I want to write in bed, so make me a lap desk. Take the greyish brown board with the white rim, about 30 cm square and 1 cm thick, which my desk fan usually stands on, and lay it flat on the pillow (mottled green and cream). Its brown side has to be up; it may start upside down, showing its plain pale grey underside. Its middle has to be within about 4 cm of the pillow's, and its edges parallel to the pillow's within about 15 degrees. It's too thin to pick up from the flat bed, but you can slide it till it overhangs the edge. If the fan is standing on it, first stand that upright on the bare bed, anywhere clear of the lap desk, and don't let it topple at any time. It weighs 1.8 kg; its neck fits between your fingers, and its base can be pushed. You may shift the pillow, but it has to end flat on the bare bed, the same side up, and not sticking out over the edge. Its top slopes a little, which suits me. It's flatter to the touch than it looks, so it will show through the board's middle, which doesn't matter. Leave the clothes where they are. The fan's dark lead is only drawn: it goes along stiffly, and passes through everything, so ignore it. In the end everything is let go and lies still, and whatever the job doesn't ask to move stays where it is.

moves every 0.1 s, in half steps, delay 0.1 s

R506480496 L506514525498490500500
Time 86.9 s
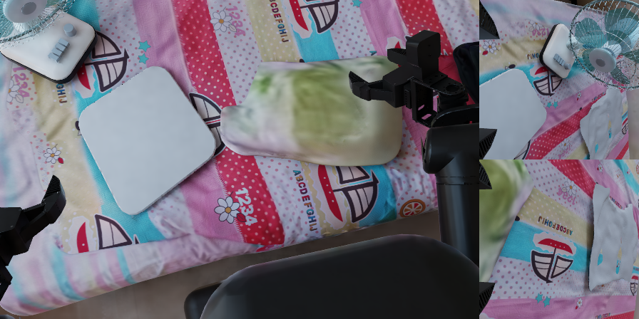C576 R566696351458559569586500552094e590657225 L411662283499558582600501501095e448652167

R513462491 L512530551496478500500
R517454491 L523530562496480498500
R515454491e544486495 L525530562496480496500
R515452489e550484498 L521530564496478496500
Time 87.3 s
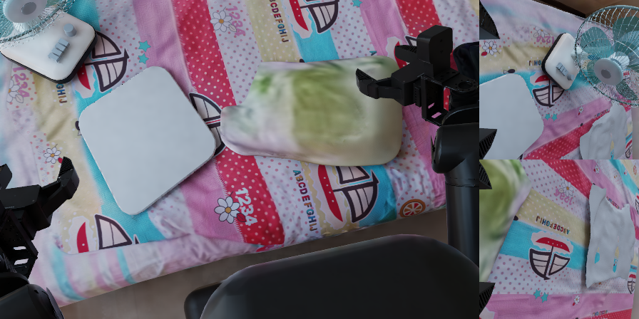C576 R568690349458559569586500552094e591657224 L412667290488560579599501514095e450656175

R517456489 L525530564496480496500
R515456489 L523530564494480496493
R515452489 L523536564490480495493e532508585
R515454491 L523532562490480495494e507502573
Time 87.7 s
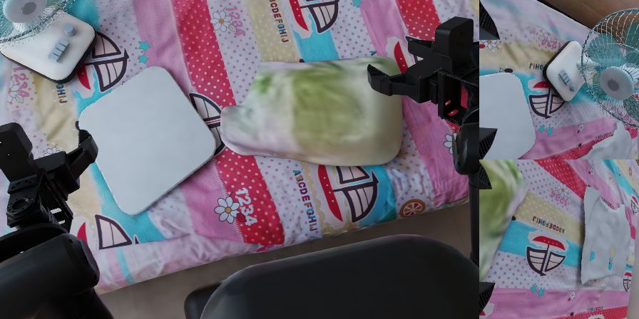C576 R571680347458559569586500552094e599654224 L415675303474564572594501533092e459660194

R515454491e530488502 L520534560488482493487
R515450489e532486502 L512538557485480491489
R519454491 L510534553487482491491
R515452491 L510534553485484491482
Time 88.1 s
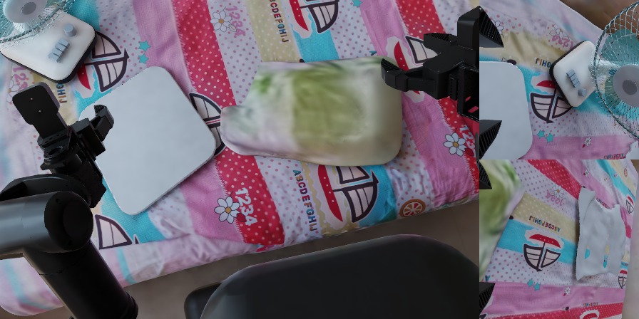C576 R574672345458559569586500552094e604652225 L420682314468571563589500545081e458660207

R515452491 L510536551483484491485
R513454493 L513530547485488491489
R506474496 L508518527492494493500
R502488500 L506514523494496494485
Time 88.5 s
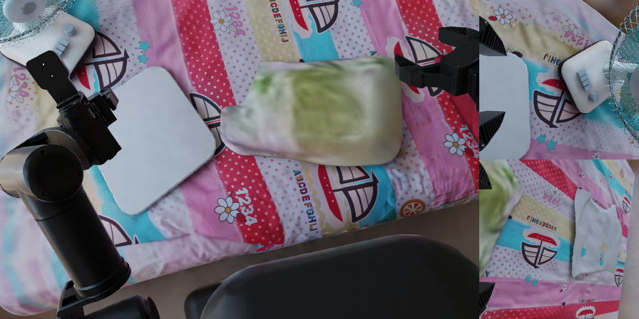C576 R577663343458559569586500552094e607651227 L422689324467580550583501555065e454656221

R500496500 L508516523492494493485e486488529
L510514525492494493489
L505514518494496496500
L505510516496496496500
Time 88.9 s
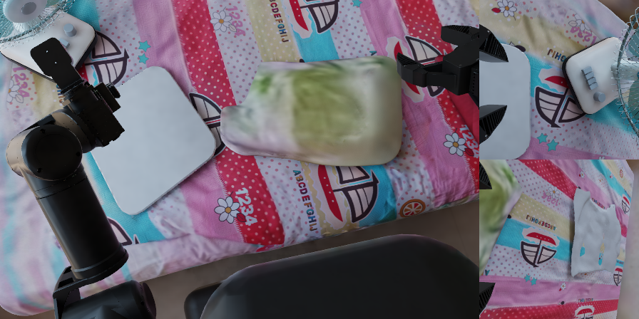C576 R577662343458559569586500552094e607651227 L423693328468584545581500558051e453654226

L503508512496496498500e477492510
L507506513496498498500e473492508
L501508508496498500500
L503506510496498498500
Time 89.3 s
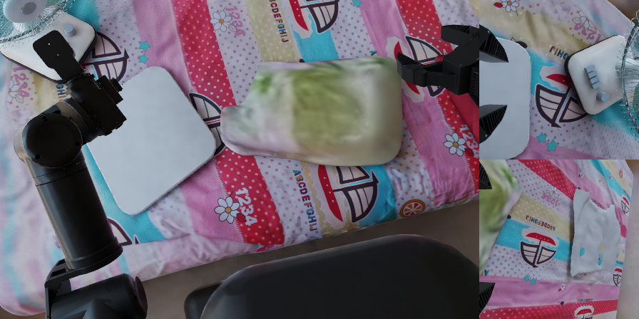C576 R577662343458559569586500552094e607651227 L424694330469585541580500560051e450652229

L503506510496496498500
L502502506e480494502
Le476498496
L496502500
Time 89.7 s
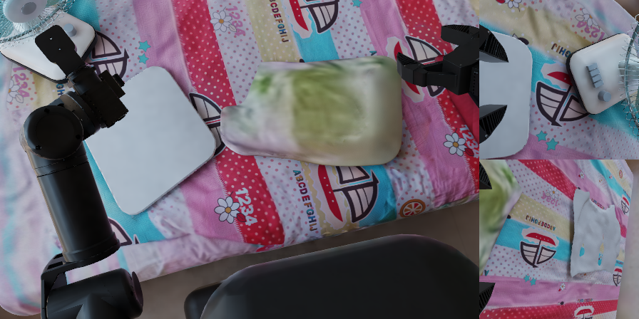C576 R577662343458559569586500552094e607651227 L424695331469587539578500562051e448651231

L504502502
hold
hold
hold
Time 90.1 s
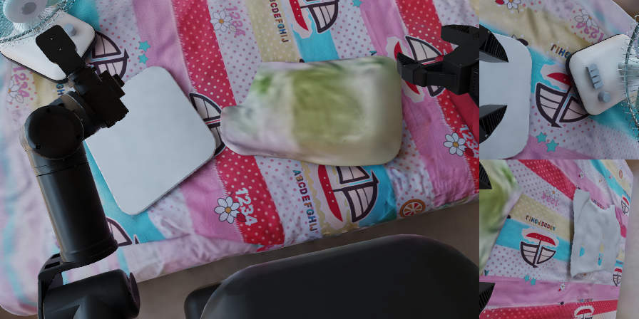C576 R577662343458559569586500552094e607651227 L424695332469587539579500562051e447651231

L485522513502502502500
L470544526504502502500
L466546522502500504500
L468546522502500504500e458484503
L466552528504502504500e455482507
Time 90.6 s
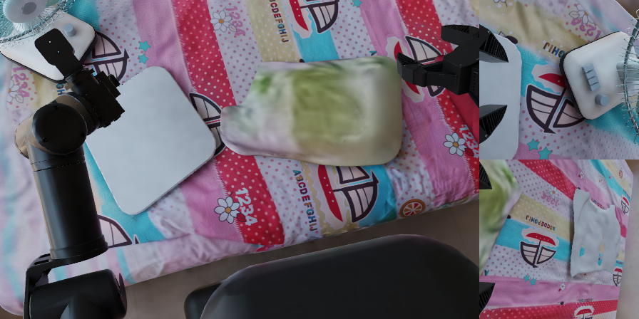C576 R577662343458559569586500552094e607651227 L419703336468585542579499562051e442649231

L464548521502502506500
L470546522502500504500
L466550528504500504500
L468548522
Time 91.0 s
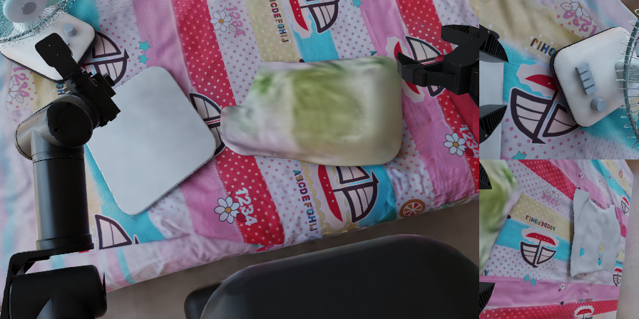C576 R577662343458559569586500552094e607651227 L413712341467583544579499561051e437646233

L468548522502502504500
L466550530506502504500e495470540
L470546522
L479544508
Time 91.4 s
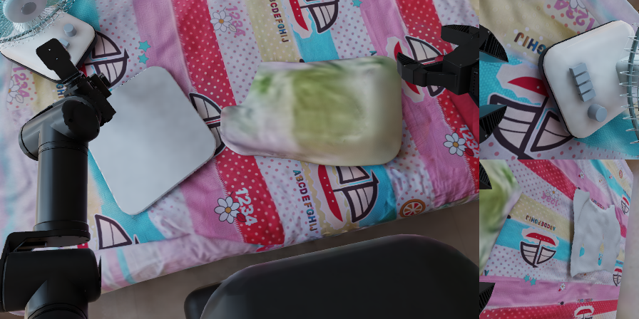C576 R577662343458559569586500552094e607651227 L407722347465581548580499560051e436642240

L494546506
L502538498
L502524494
L504512494498500500500
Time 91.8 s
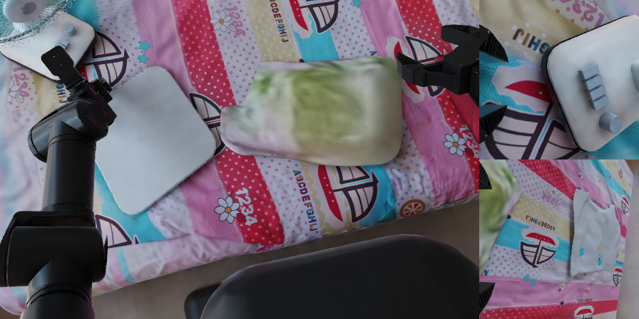C576 R577662343458559569586500552094e607651227 L404731348465581547580500560051e439637247

L509508491494500498500
L516508479490500493500
L522508472489500491500
L525508462487500489500
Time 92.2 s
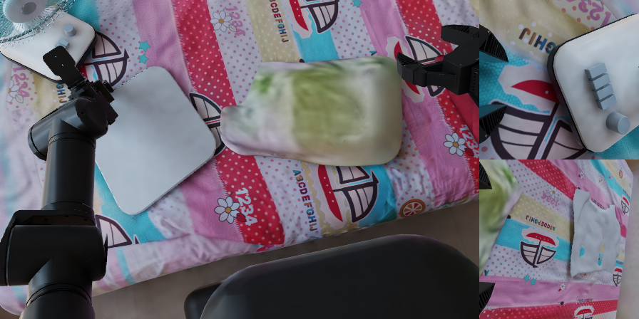C576 R577662343458559569586500552094e607651227 L406732346466583544580500561051e439637247

L531510454487500489500
L536510449490500493500
L538508447494502496500e480534442
L538508477e490514473
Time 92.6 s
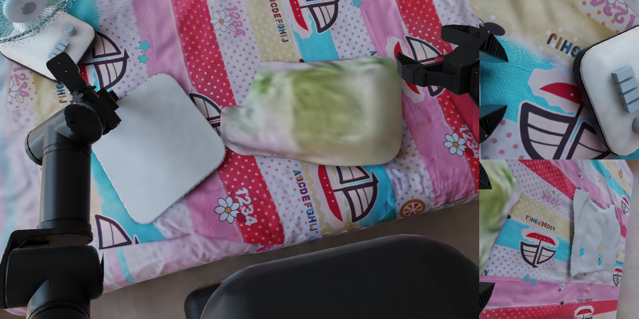C576 R577662343458559569586500552094e607651227 L412732338471588538579500561051e437642241

L530508506
L548504532
L549502538502500500500
L500500500500500500500
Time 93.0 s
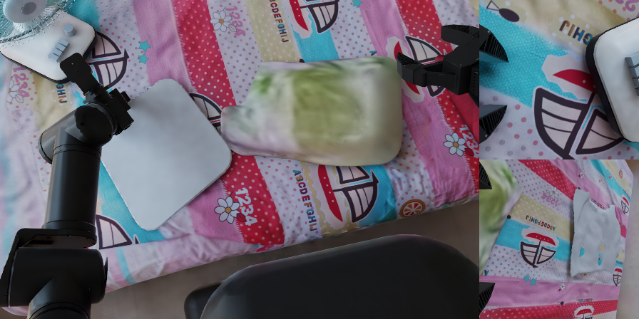C576 R577662343458559569586500552094e607651227 L418733339471588537579501561051e438642240

L500500500500500500500
L484504495
L512500505
hold
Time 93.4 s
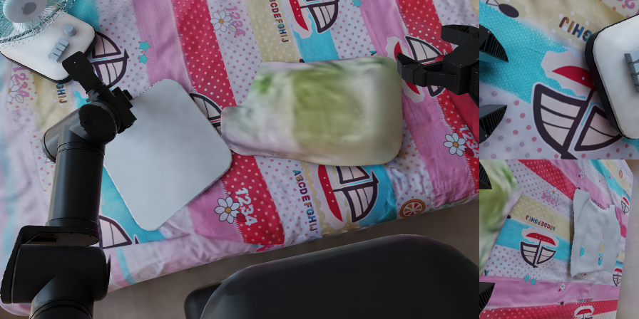C576 R577662343458559569586500552094e607651227 L418733340471588537579500561051e439642241

hold
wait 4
L502490504502498500500
L503480508504494502500
L524482528508496505500
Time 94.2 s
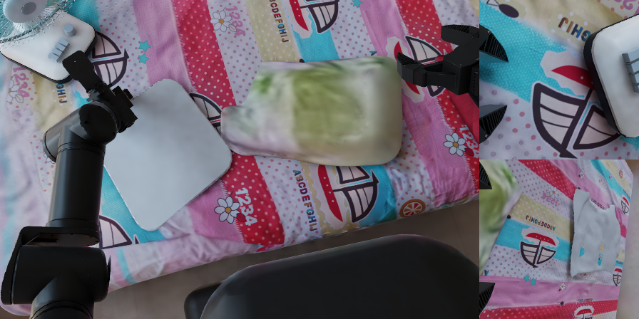C576 R577662343458559569586500552094e607651227 L418731340469587538578501562051e440642241

L549488544510500505500
L549492540506502504500
L543500539506500504500
L547508546508500507500
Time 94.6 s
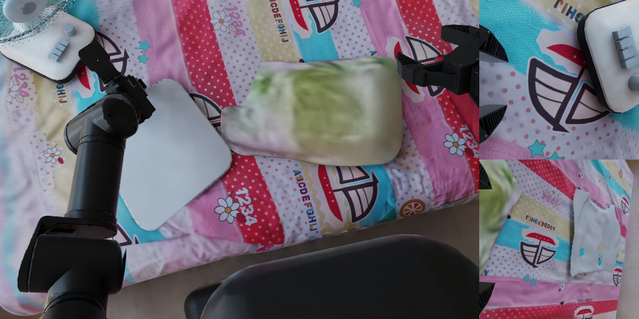C576 R577662343458559569586500552094e607651227 L426729347466584542577500563051e445641245

L536514527
L510514505
L496512494496498500500
L508506495494500496500
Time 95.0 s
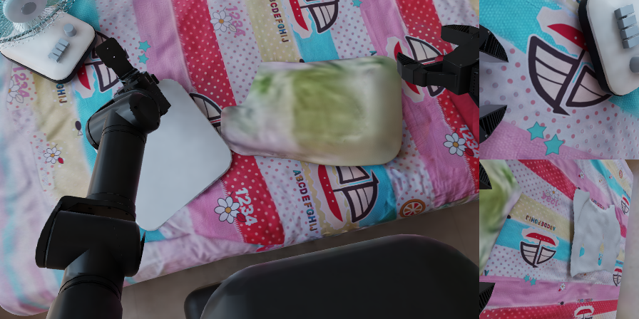C576 R577662343458559569586500552094e607651227 L431732351464583543577500563051e451637251

L515500489492502493500e482500497
L518502477491500491500
L521502465486502493500
L531506454485502487500
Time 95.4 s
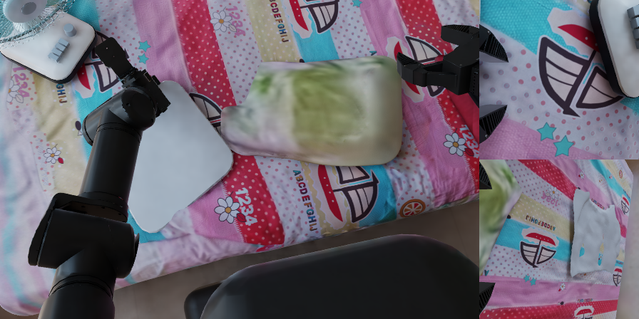C576 R577662343458559569586500552094e607651227 L434732348468587538577500564051e449638250

L534506444487504487500
L535506436487506489500
L539508433487508489500e469526454
L537506433487508489500e469522456
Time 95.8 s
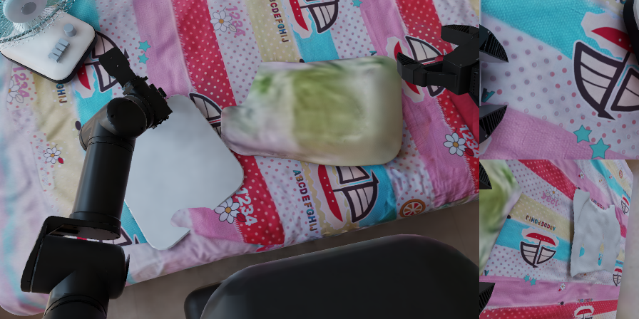C576 R577662343458559569586500552094e607651227 L439732338476592531579500562051e445643243

L533506432488508493500
L539506433490508493500
L535506432494508496500
L533504432496506498500
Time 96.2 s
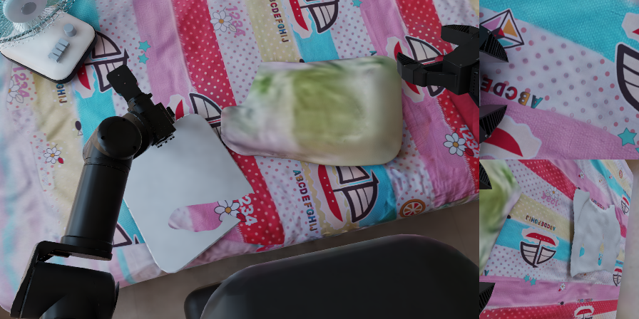C576 R577662343458559569586500552094e607651227 L447733323483596524582500557051e440648232

L535504430498506498500
L535504432500506498500
L533504432498504500500
L533504434498504500500e488512443
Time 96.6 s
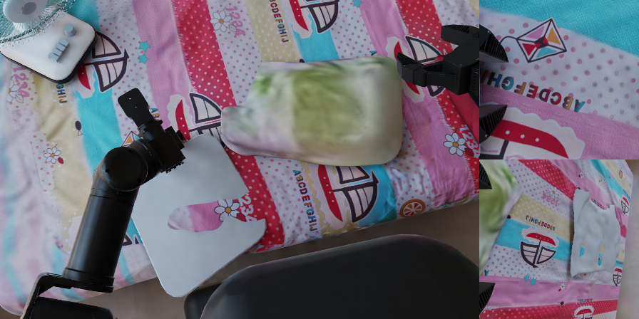C576 R577662343458559569586500552094e607651227 L454733310485596523584500554051e439653219

L528502442500506498500e486508449
L524504446
L513464465511498491500
L501424480521492484500
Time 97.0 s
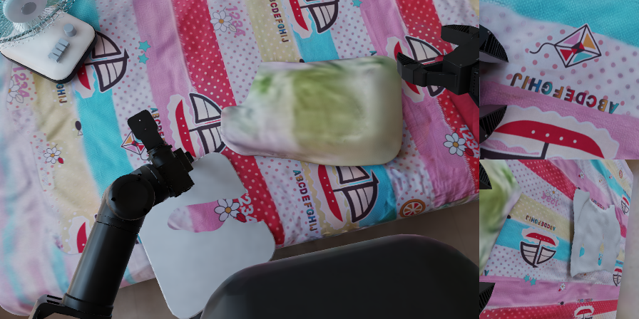C576 R577662343458559569586500552094e607651227 L459732299487596525585498552051e437655208

L493434465525490486500
L496464442525492488500
L499484434519492491500
L499484434519492489500
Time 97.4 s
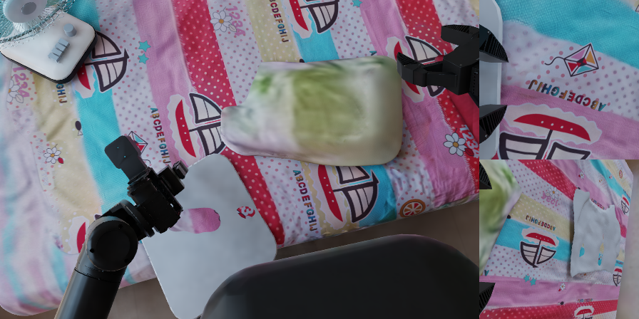C576 R577662343458559569586500552094e607651227 L459721293494592539581482555051e431653191

L501482432521492486500
L495488433517494489500e499462400
L497488434517494487500e503456404
L495484429519492483500
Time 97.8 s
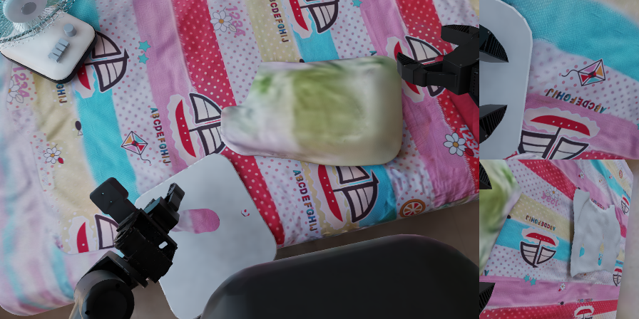C576 R577662343458559569586500552094e607651227 L459717279500584554575464555051e429645168

L495490433513494487500
L497490434513496485500
L495484433518496479500
L495494437509496485500
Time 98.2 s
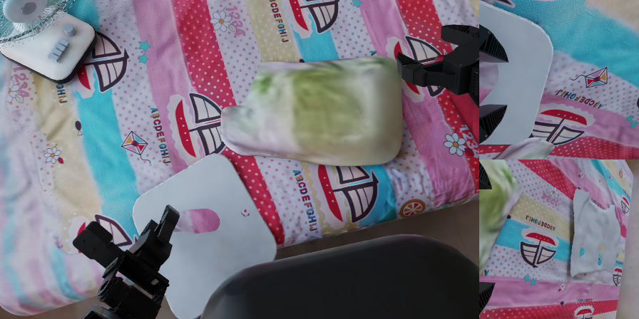C576 R577662343458559569586500552094e607651227 L459713267509575566568447551051e428634152

L495496437509496483500
L495488433516496477500
L491498437509498485500e511450457
L493502437509498485500e519456463
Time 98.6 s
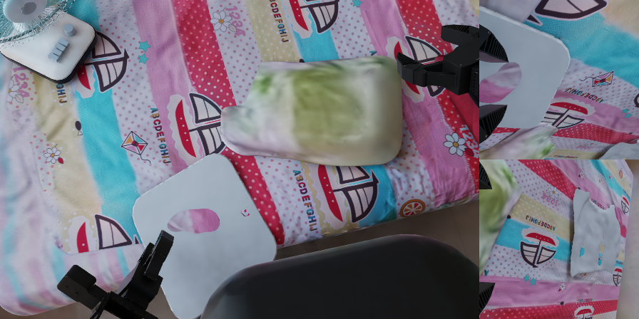C576 R577662343458559569586500552094e607651227 L459710256517566573558434547051e427622143

L493498433514496479500
L491506433507494482500
L491508435509494485500
L493504431513496481500
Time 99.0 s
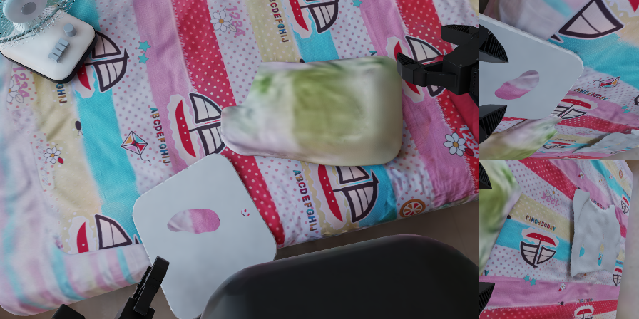C576 R577662343458559569586500552094e607651227 L458709243525556579546421541051e430613136

L491512433509496483500
L489512435511494485500
L491512431515494483500
L495518429511494483500
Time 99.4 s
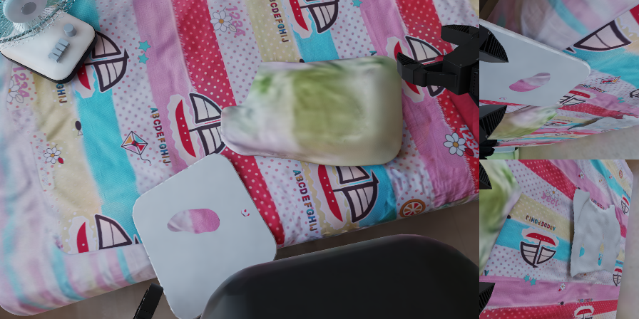C576 R577662343458559569586500552094e607651227 L457710230529542586534411532051e433610133

L495518431511494485500e533514492
L495516429515494483500e535522495
L491520431513494485500
L493534439513494483500
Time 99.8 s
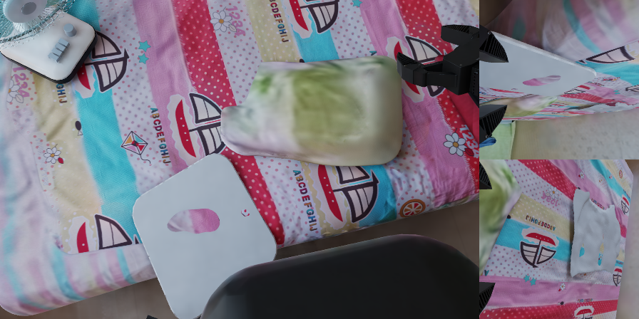C576 R577662343458559569586500552094e607651227 L456712216530528591521405523051e438613132

L496546448515494481500
L497546458513494485500
L499546482509496491491
L500544498507498492491
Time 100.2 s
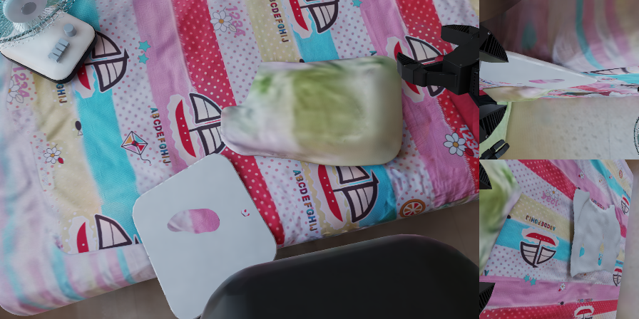C576 R577662343458559569586500552094e607651227 L456719206529515594508401513050e442624137

L500536506506498494493
L502530504
L504524504502500496500
L502520502
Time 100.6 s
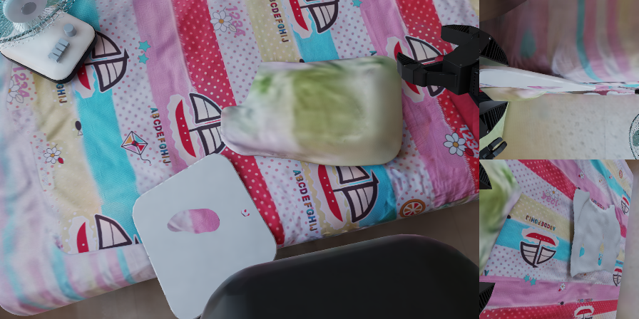C576 R577662343458559569586500552094e607651227 L456726206529510595505401509042e445633143

L502516502
L504514502502500498500
L504512502
L502514502502498496500
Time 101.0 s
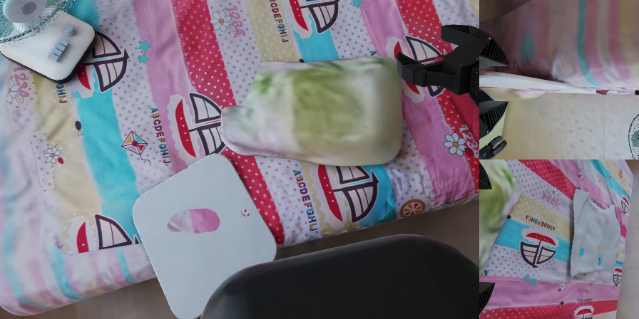C576 R577662343458559569586500552094e607651227 L456729206529509595503400508042e446637146

L502512500
L504508502
hold
hold
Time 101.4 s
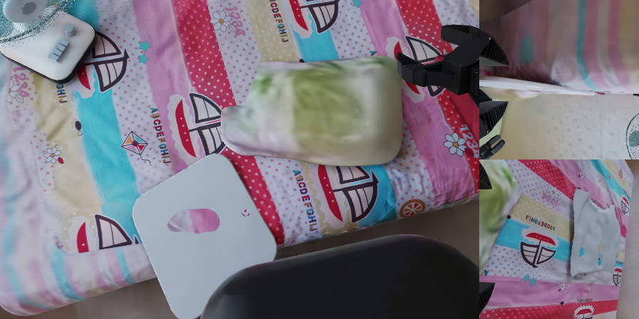C576 R577662343458559569586500552094e607651227 L455730206528507596502400507042e447640149

hold
L525502520504500500500
L547504542508498501500
L556504552512496501500
L546500558510496501500
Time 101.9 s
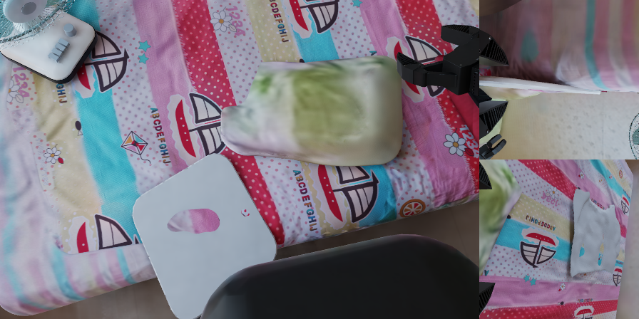C576 R577662343458559569586500552094e607651227 L460731210527505596502400505042e450642150

L538500561508496501500
L528498552508498501500
L521496548506498500500
L513498543506500500500
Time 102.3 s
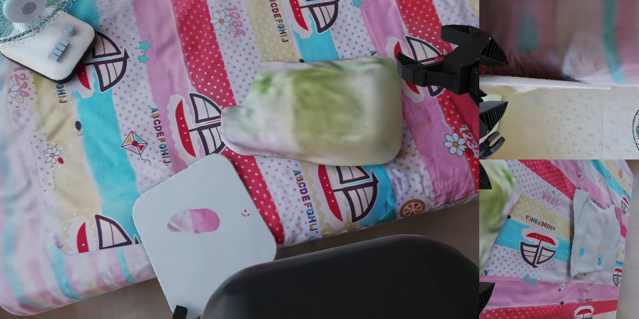C576 R577662343458559569586500552094e607651227 L469731222525499597502400498042e456646154

L511496539
L506498533
L506496525502500500500
L507496519
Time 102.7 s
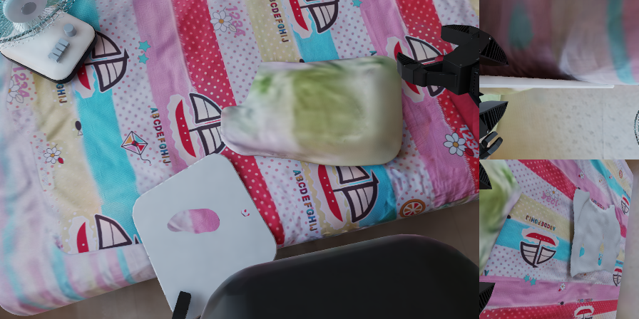C576 R577662343458559569586500552094e607651227 L471731229525497597503400496042e456648156

L505498516
L505500514e489504509
L505498514e487504509
L507498513
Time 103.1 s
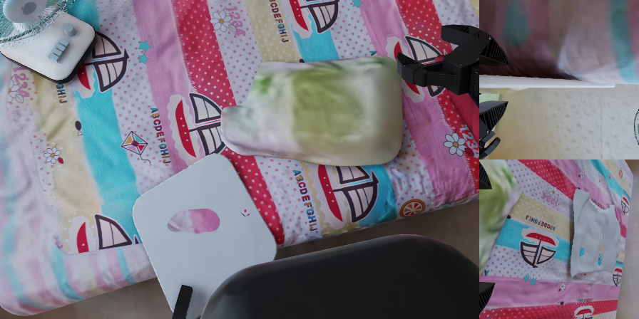C576 R577662343458559569586500552094e607651227 L472731232524496597502400496042e456648157

L503498512
L499500510
L500500506502500500460
L500500502502500500460
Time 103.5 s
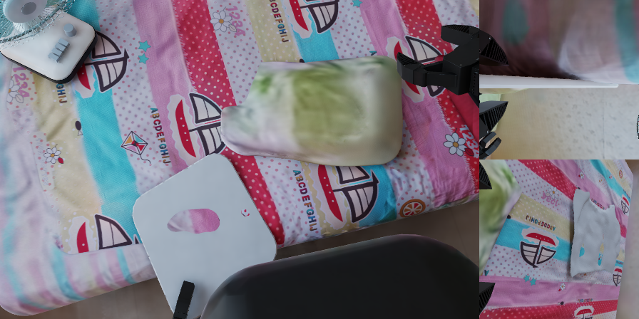C576 R577662343458559569586500552094e607651227 L472730234525496597502400495037e455648158

L500500500500500500468
L500500500500500500488
L500498500500500500489
L500498500500500500489
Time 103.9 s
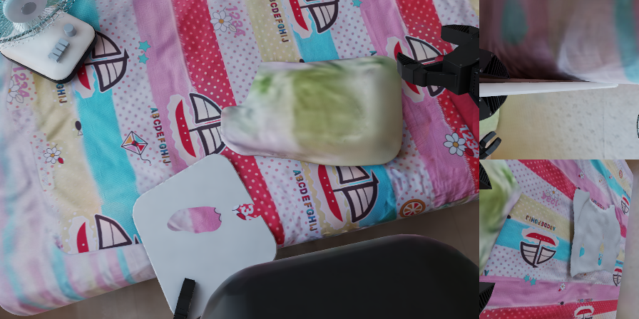C576 R577662343458559569586500552094e607651227 L472731234525496597503400495011e455649158

L500500500500500498489
hold
hold
hold
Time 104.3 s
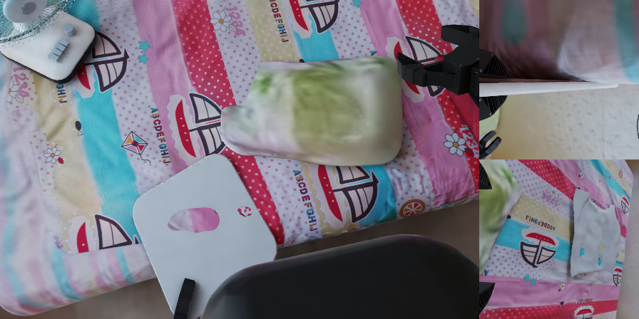C576 R577662343458559569586500552094e607651227 L472730234525495597502400495011e454648157

hold
L498470504502500500490
L498440506502502502490
L493404516504508506490
L490386527501512508490
L485378541505514514490
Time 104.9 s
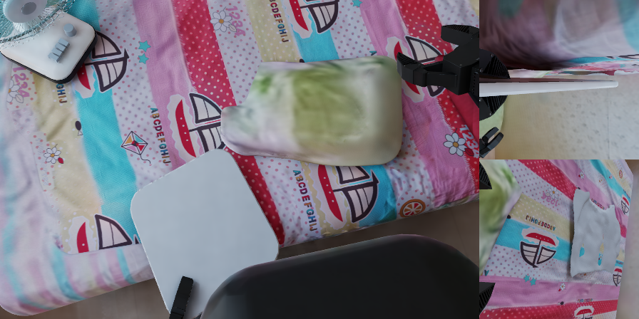C576 R577662343458559569586500552094e607651227 L472718237529498596505400497011e449639148

L486380547507516517490
L482388559510518521490
L479392567512520525490e444458494
L475394570516520527490e448464502
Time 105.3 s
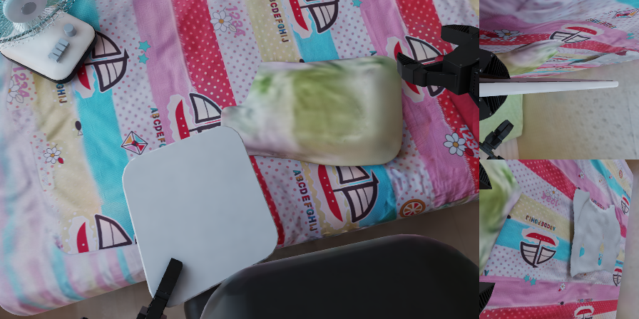C576 R577662343458559569586500552094e607651227 L469697247541501591517402493011e435627142

L475394570516520525490
L475398570516520525490
L477396570518522525490
L487434543538514553490
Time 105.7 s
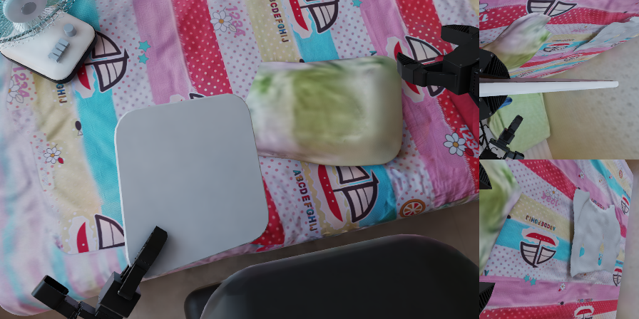C576 R577662343458559569586500552094e607651227 L464678261554502584533408481011e424621144

L495472516560504581490e549530484
L500492502564498585490e578546478
L496490506564498585490
L493490508566498587490
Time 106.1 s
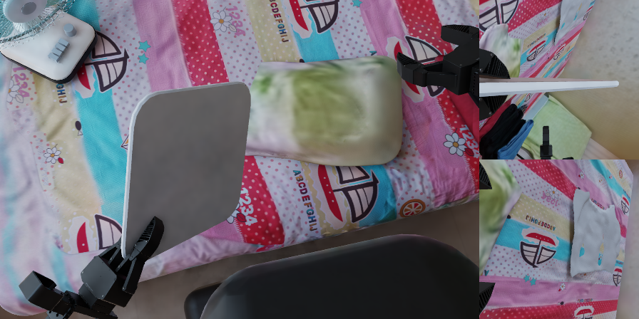C576 R577662343458559569586500552094e607651227 L463673264558502582574455449011e429625143

L494492506566498587490
L492492505564498587490
L489490507566498587490
L487490507566498587490e565560539
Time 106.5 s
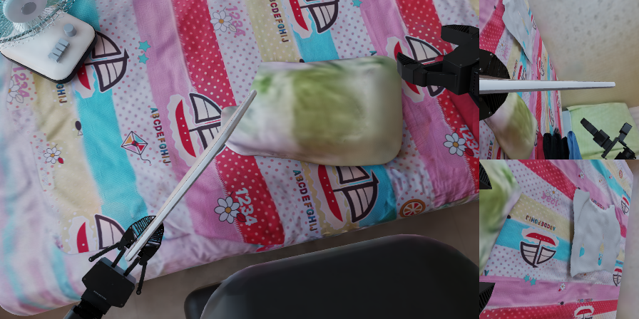C576 R577662343458559569586500552094e607651227 L464673263558502582579525444011e440634145

L487488509566498587490e569558547
L483486509538496549490
L483484507513496511490
L496490502
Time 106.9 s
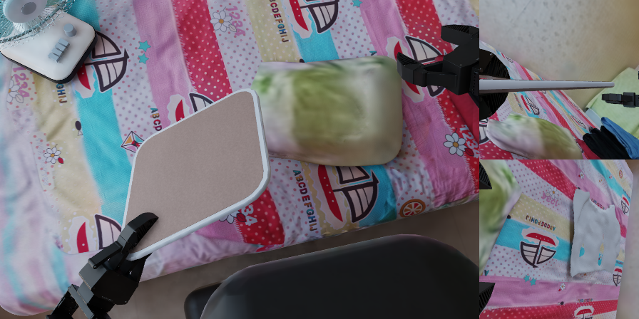C576 R577662343458559569586500552094e607651227 L463673264557501582549580465011e451644152

L500490500
L500490502
L500490502
L500492500
L500494500
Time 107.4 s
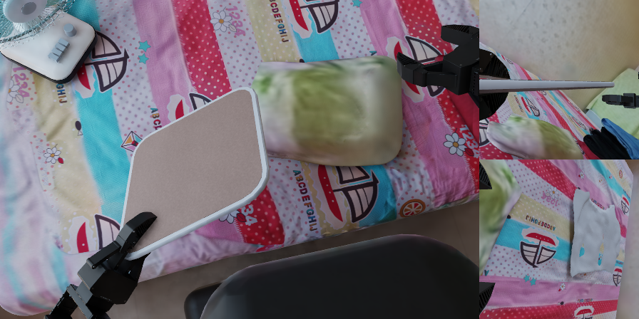C576 R577662343458559569586500552094e607651227 L462672264557501582549580466011e451644152

hold
hold
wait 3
L523510518504502504490
L545520535505504508490
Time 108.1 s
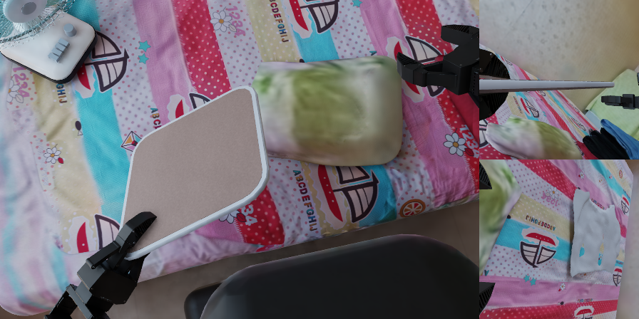C576 R577662343458559569586500552094e607651227 L463672265557500582549581466011e452645153

L555522542505506510490e506518527
L555520542505506510490e494514522
L557524540505506510490
L557522542507504511490
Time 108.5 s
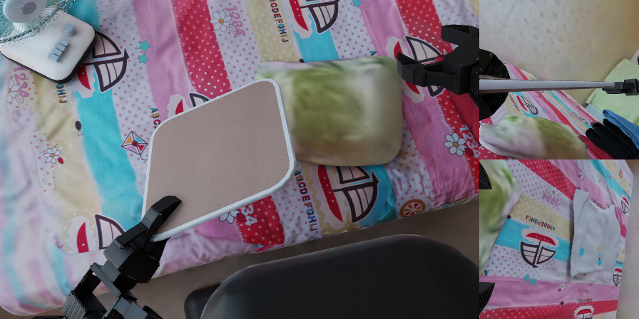C576 R577662343458559569586500552094e607651227 L474677273559502580541586468011e454648158

L555520544507504511490e492514525
L555520542505506508490e474508522
L559524539505508510490
L561524541505506510490
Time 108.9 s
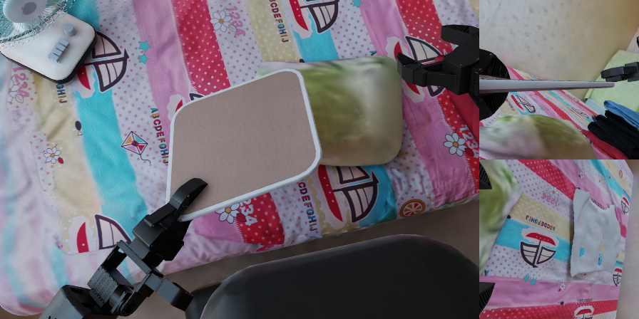C576 R577662343458559569586500552094e607651227 L485682282562503579533590471011e454652164

L555522544505504510490e486512533
L555522542507504509490e472510532
L559526537507508511490
L561526539505508510490
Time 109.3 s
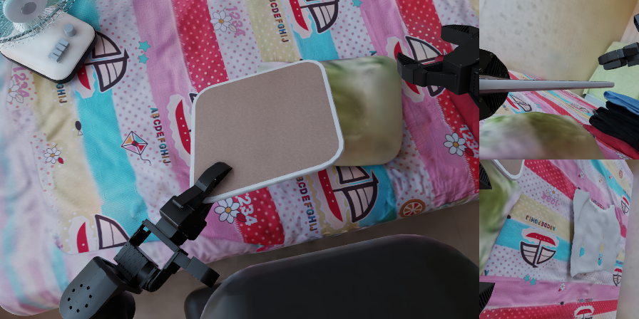C576 R577662343458559569586500552094e607651227 L496686290564503577525593475011e452655171

L555522544505504510490
L555522544507504511490e482510547
L557522542507506509490e472508552
L559528539507508511490
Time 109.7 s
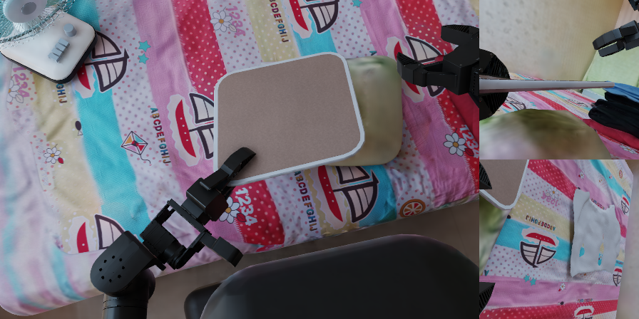C576 R577662343458559569586500552094e607651227 L507691299566504575518596479011e453658181

L561526539507506511490
L557524544507504511490
L555522544507506511490e493504562
L551524540505506510490e485502563
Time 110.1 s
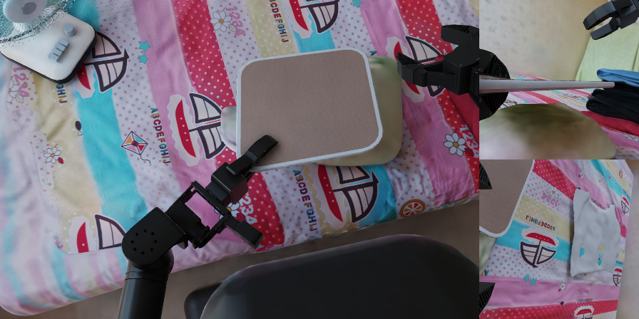C576 R577662343458559569586500552094e607651227 L519696307569505572510598483011e454659192

L544526531503506510490
L538524525503504508490
L530518524504502506490
L517512515e488496529
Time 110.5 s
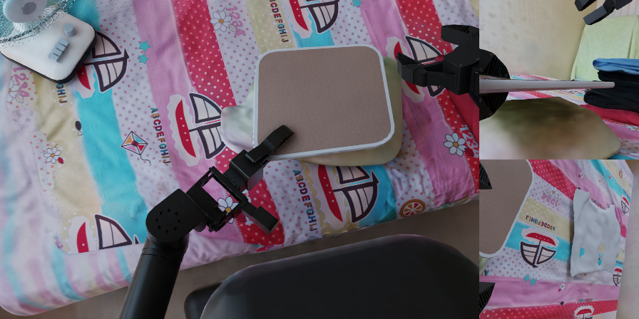C576 R577662343458559569586500552094e607651227 L527700314571507570504599486011e454660202

L509514509500500506490e478496522
L508522505497502508490
L508522503498502506490
L504516506
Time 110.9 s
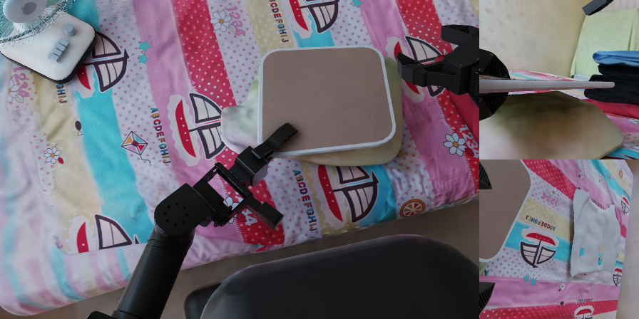C576 R577662343458559569586500552094e607651227 L529703315571510569501599485011e452659206

L504514506498500504490
L506512506e487496515
L504512504498498504490e483496515
L504516502
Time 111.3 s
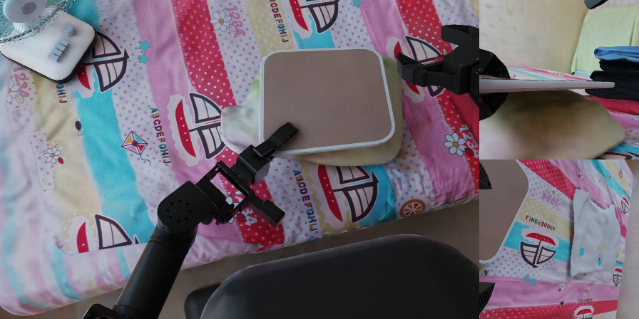C576 R577662343458559569586500552094e607651227 L530706316571512570500599483011e452659208

L504510500
L502504502
hold
hold
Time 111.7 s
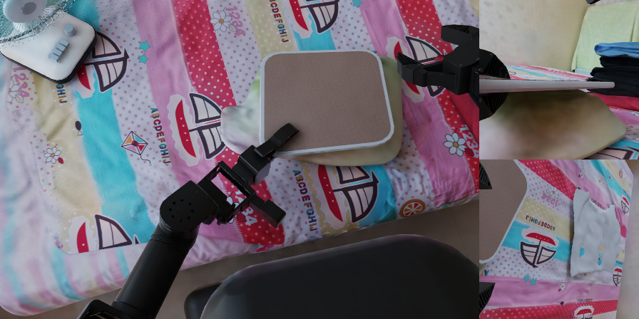C576 R577662343458559569586500552094e607651227 L530707316571513569499598483011e451658209

hold
L500504502496500506533
L500504500491500511533
L496502500487500517528
L494506500480500521511
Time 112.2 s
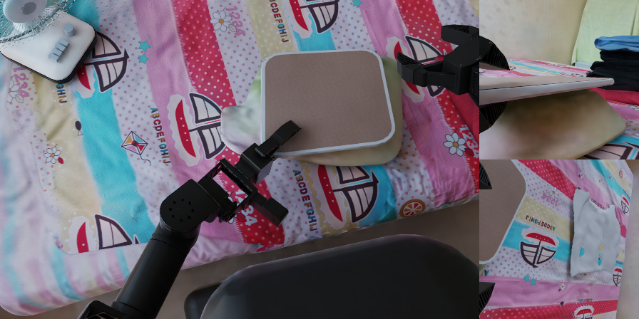C576 R577662343458559569586500552094e607651227 L531708317570521568493597478036e450658209

L492502497480498521500e476496498
L490502495480498521500e474494502
L498504494489502513500
hold
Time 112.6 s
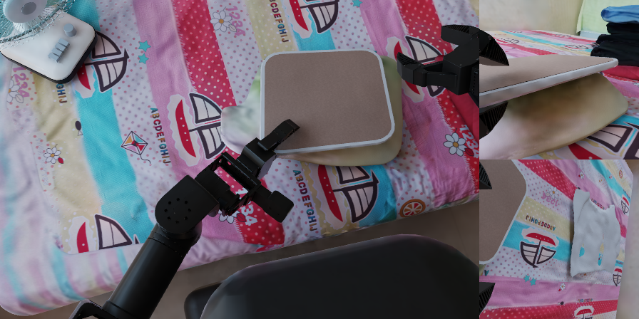C576 R577662343458559569586500552094e607651227 L530708316566539565480591465043e447658208

L496506498
L498508498
L498508498
L498506498
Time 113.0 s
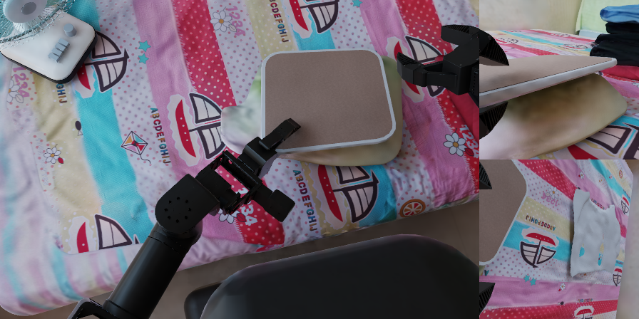C576 R577662343458559569586500552094e607651227 L530708316566540564479591465043e447658208

hold
hold
hold
L479502480498500502500
L461502463498500504500
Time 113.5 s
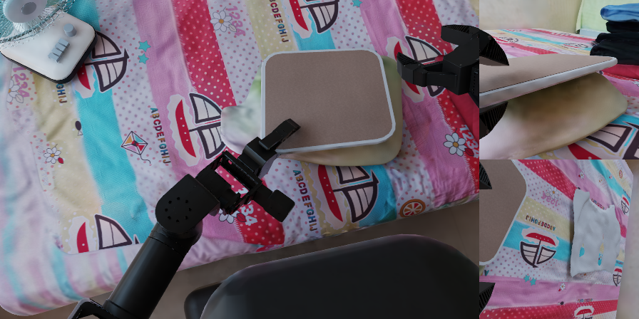C576 R577662343458559569586500552094e607651227 L529708315565541564479591464043e446658207

L453504456491500509500
L455502457487500513500
L455496459491500509500
L451500456491498507500
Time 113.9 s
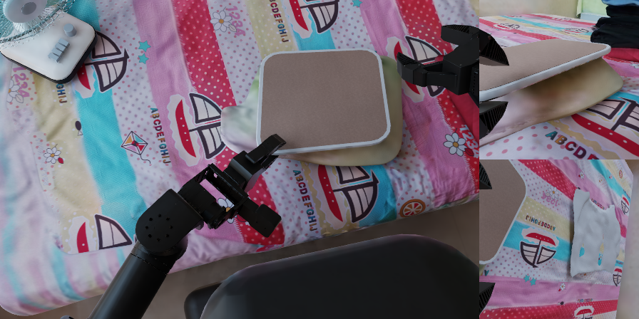C576 R577662343458559569586500552094e607651227 L520710306562549561472586458043e439656199

L447504452496498504500
L448502450
L461508461
L466476465
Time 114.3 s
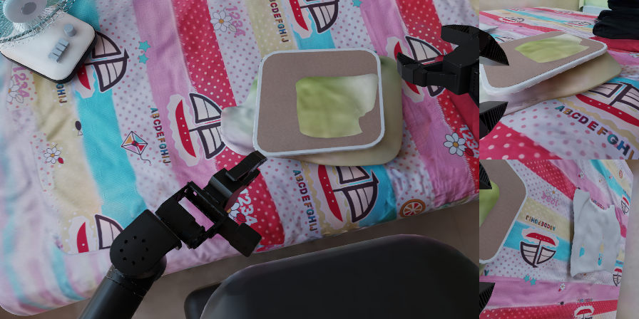C576 R577662343458559569586500552094e607651227 L511710298561552560470585456043e432653191

L461446461
L462422467
L474408474e452464470
L487440489e469478488
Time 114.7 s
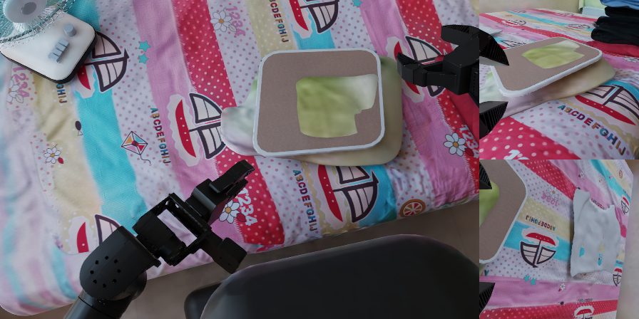C576 R577662343458559569586500552094e607651227 L504698290561553560470585456043e423648183

L496482498
hold
hold
hold
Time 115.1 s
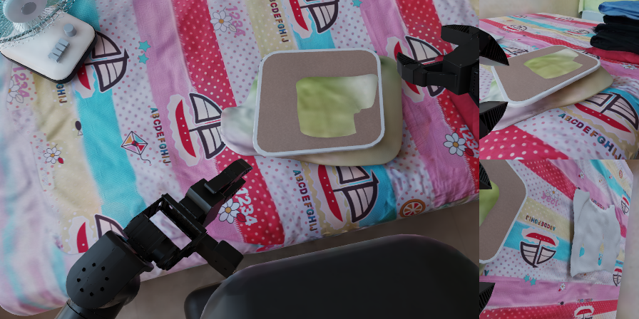C576 R577662343458559569586500552094e607651227 L503693289561552560470585456043e420645182

hold
hold
hold
hold
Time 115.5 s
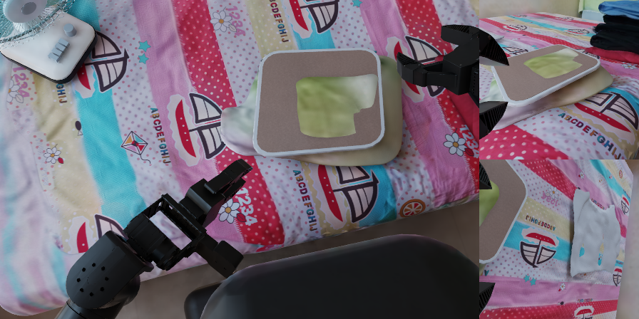C576 R577662343458559569586500552094e607651227 L503693289561552560470585456043e420645182

hold
hold
hold
hold
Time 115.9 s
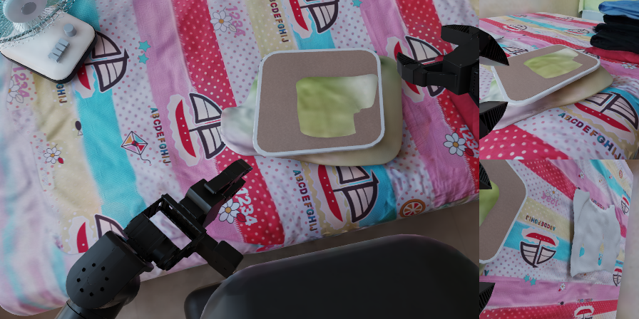C576 R577662343458559569586500552094e607651227 L503693289561552560470585456043e420645182

hold
hold
hold
hold
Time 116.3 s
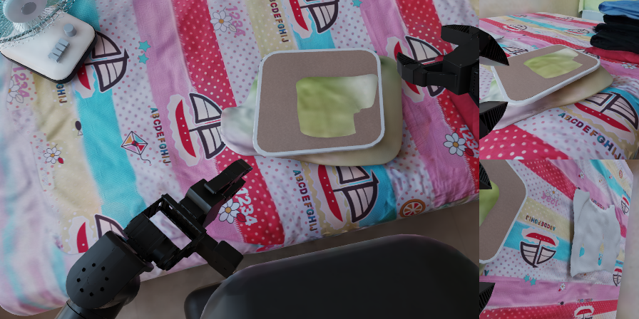C576 R577662343458559569586500552094e607651227 L503693289561552560470585456043e420645182

done
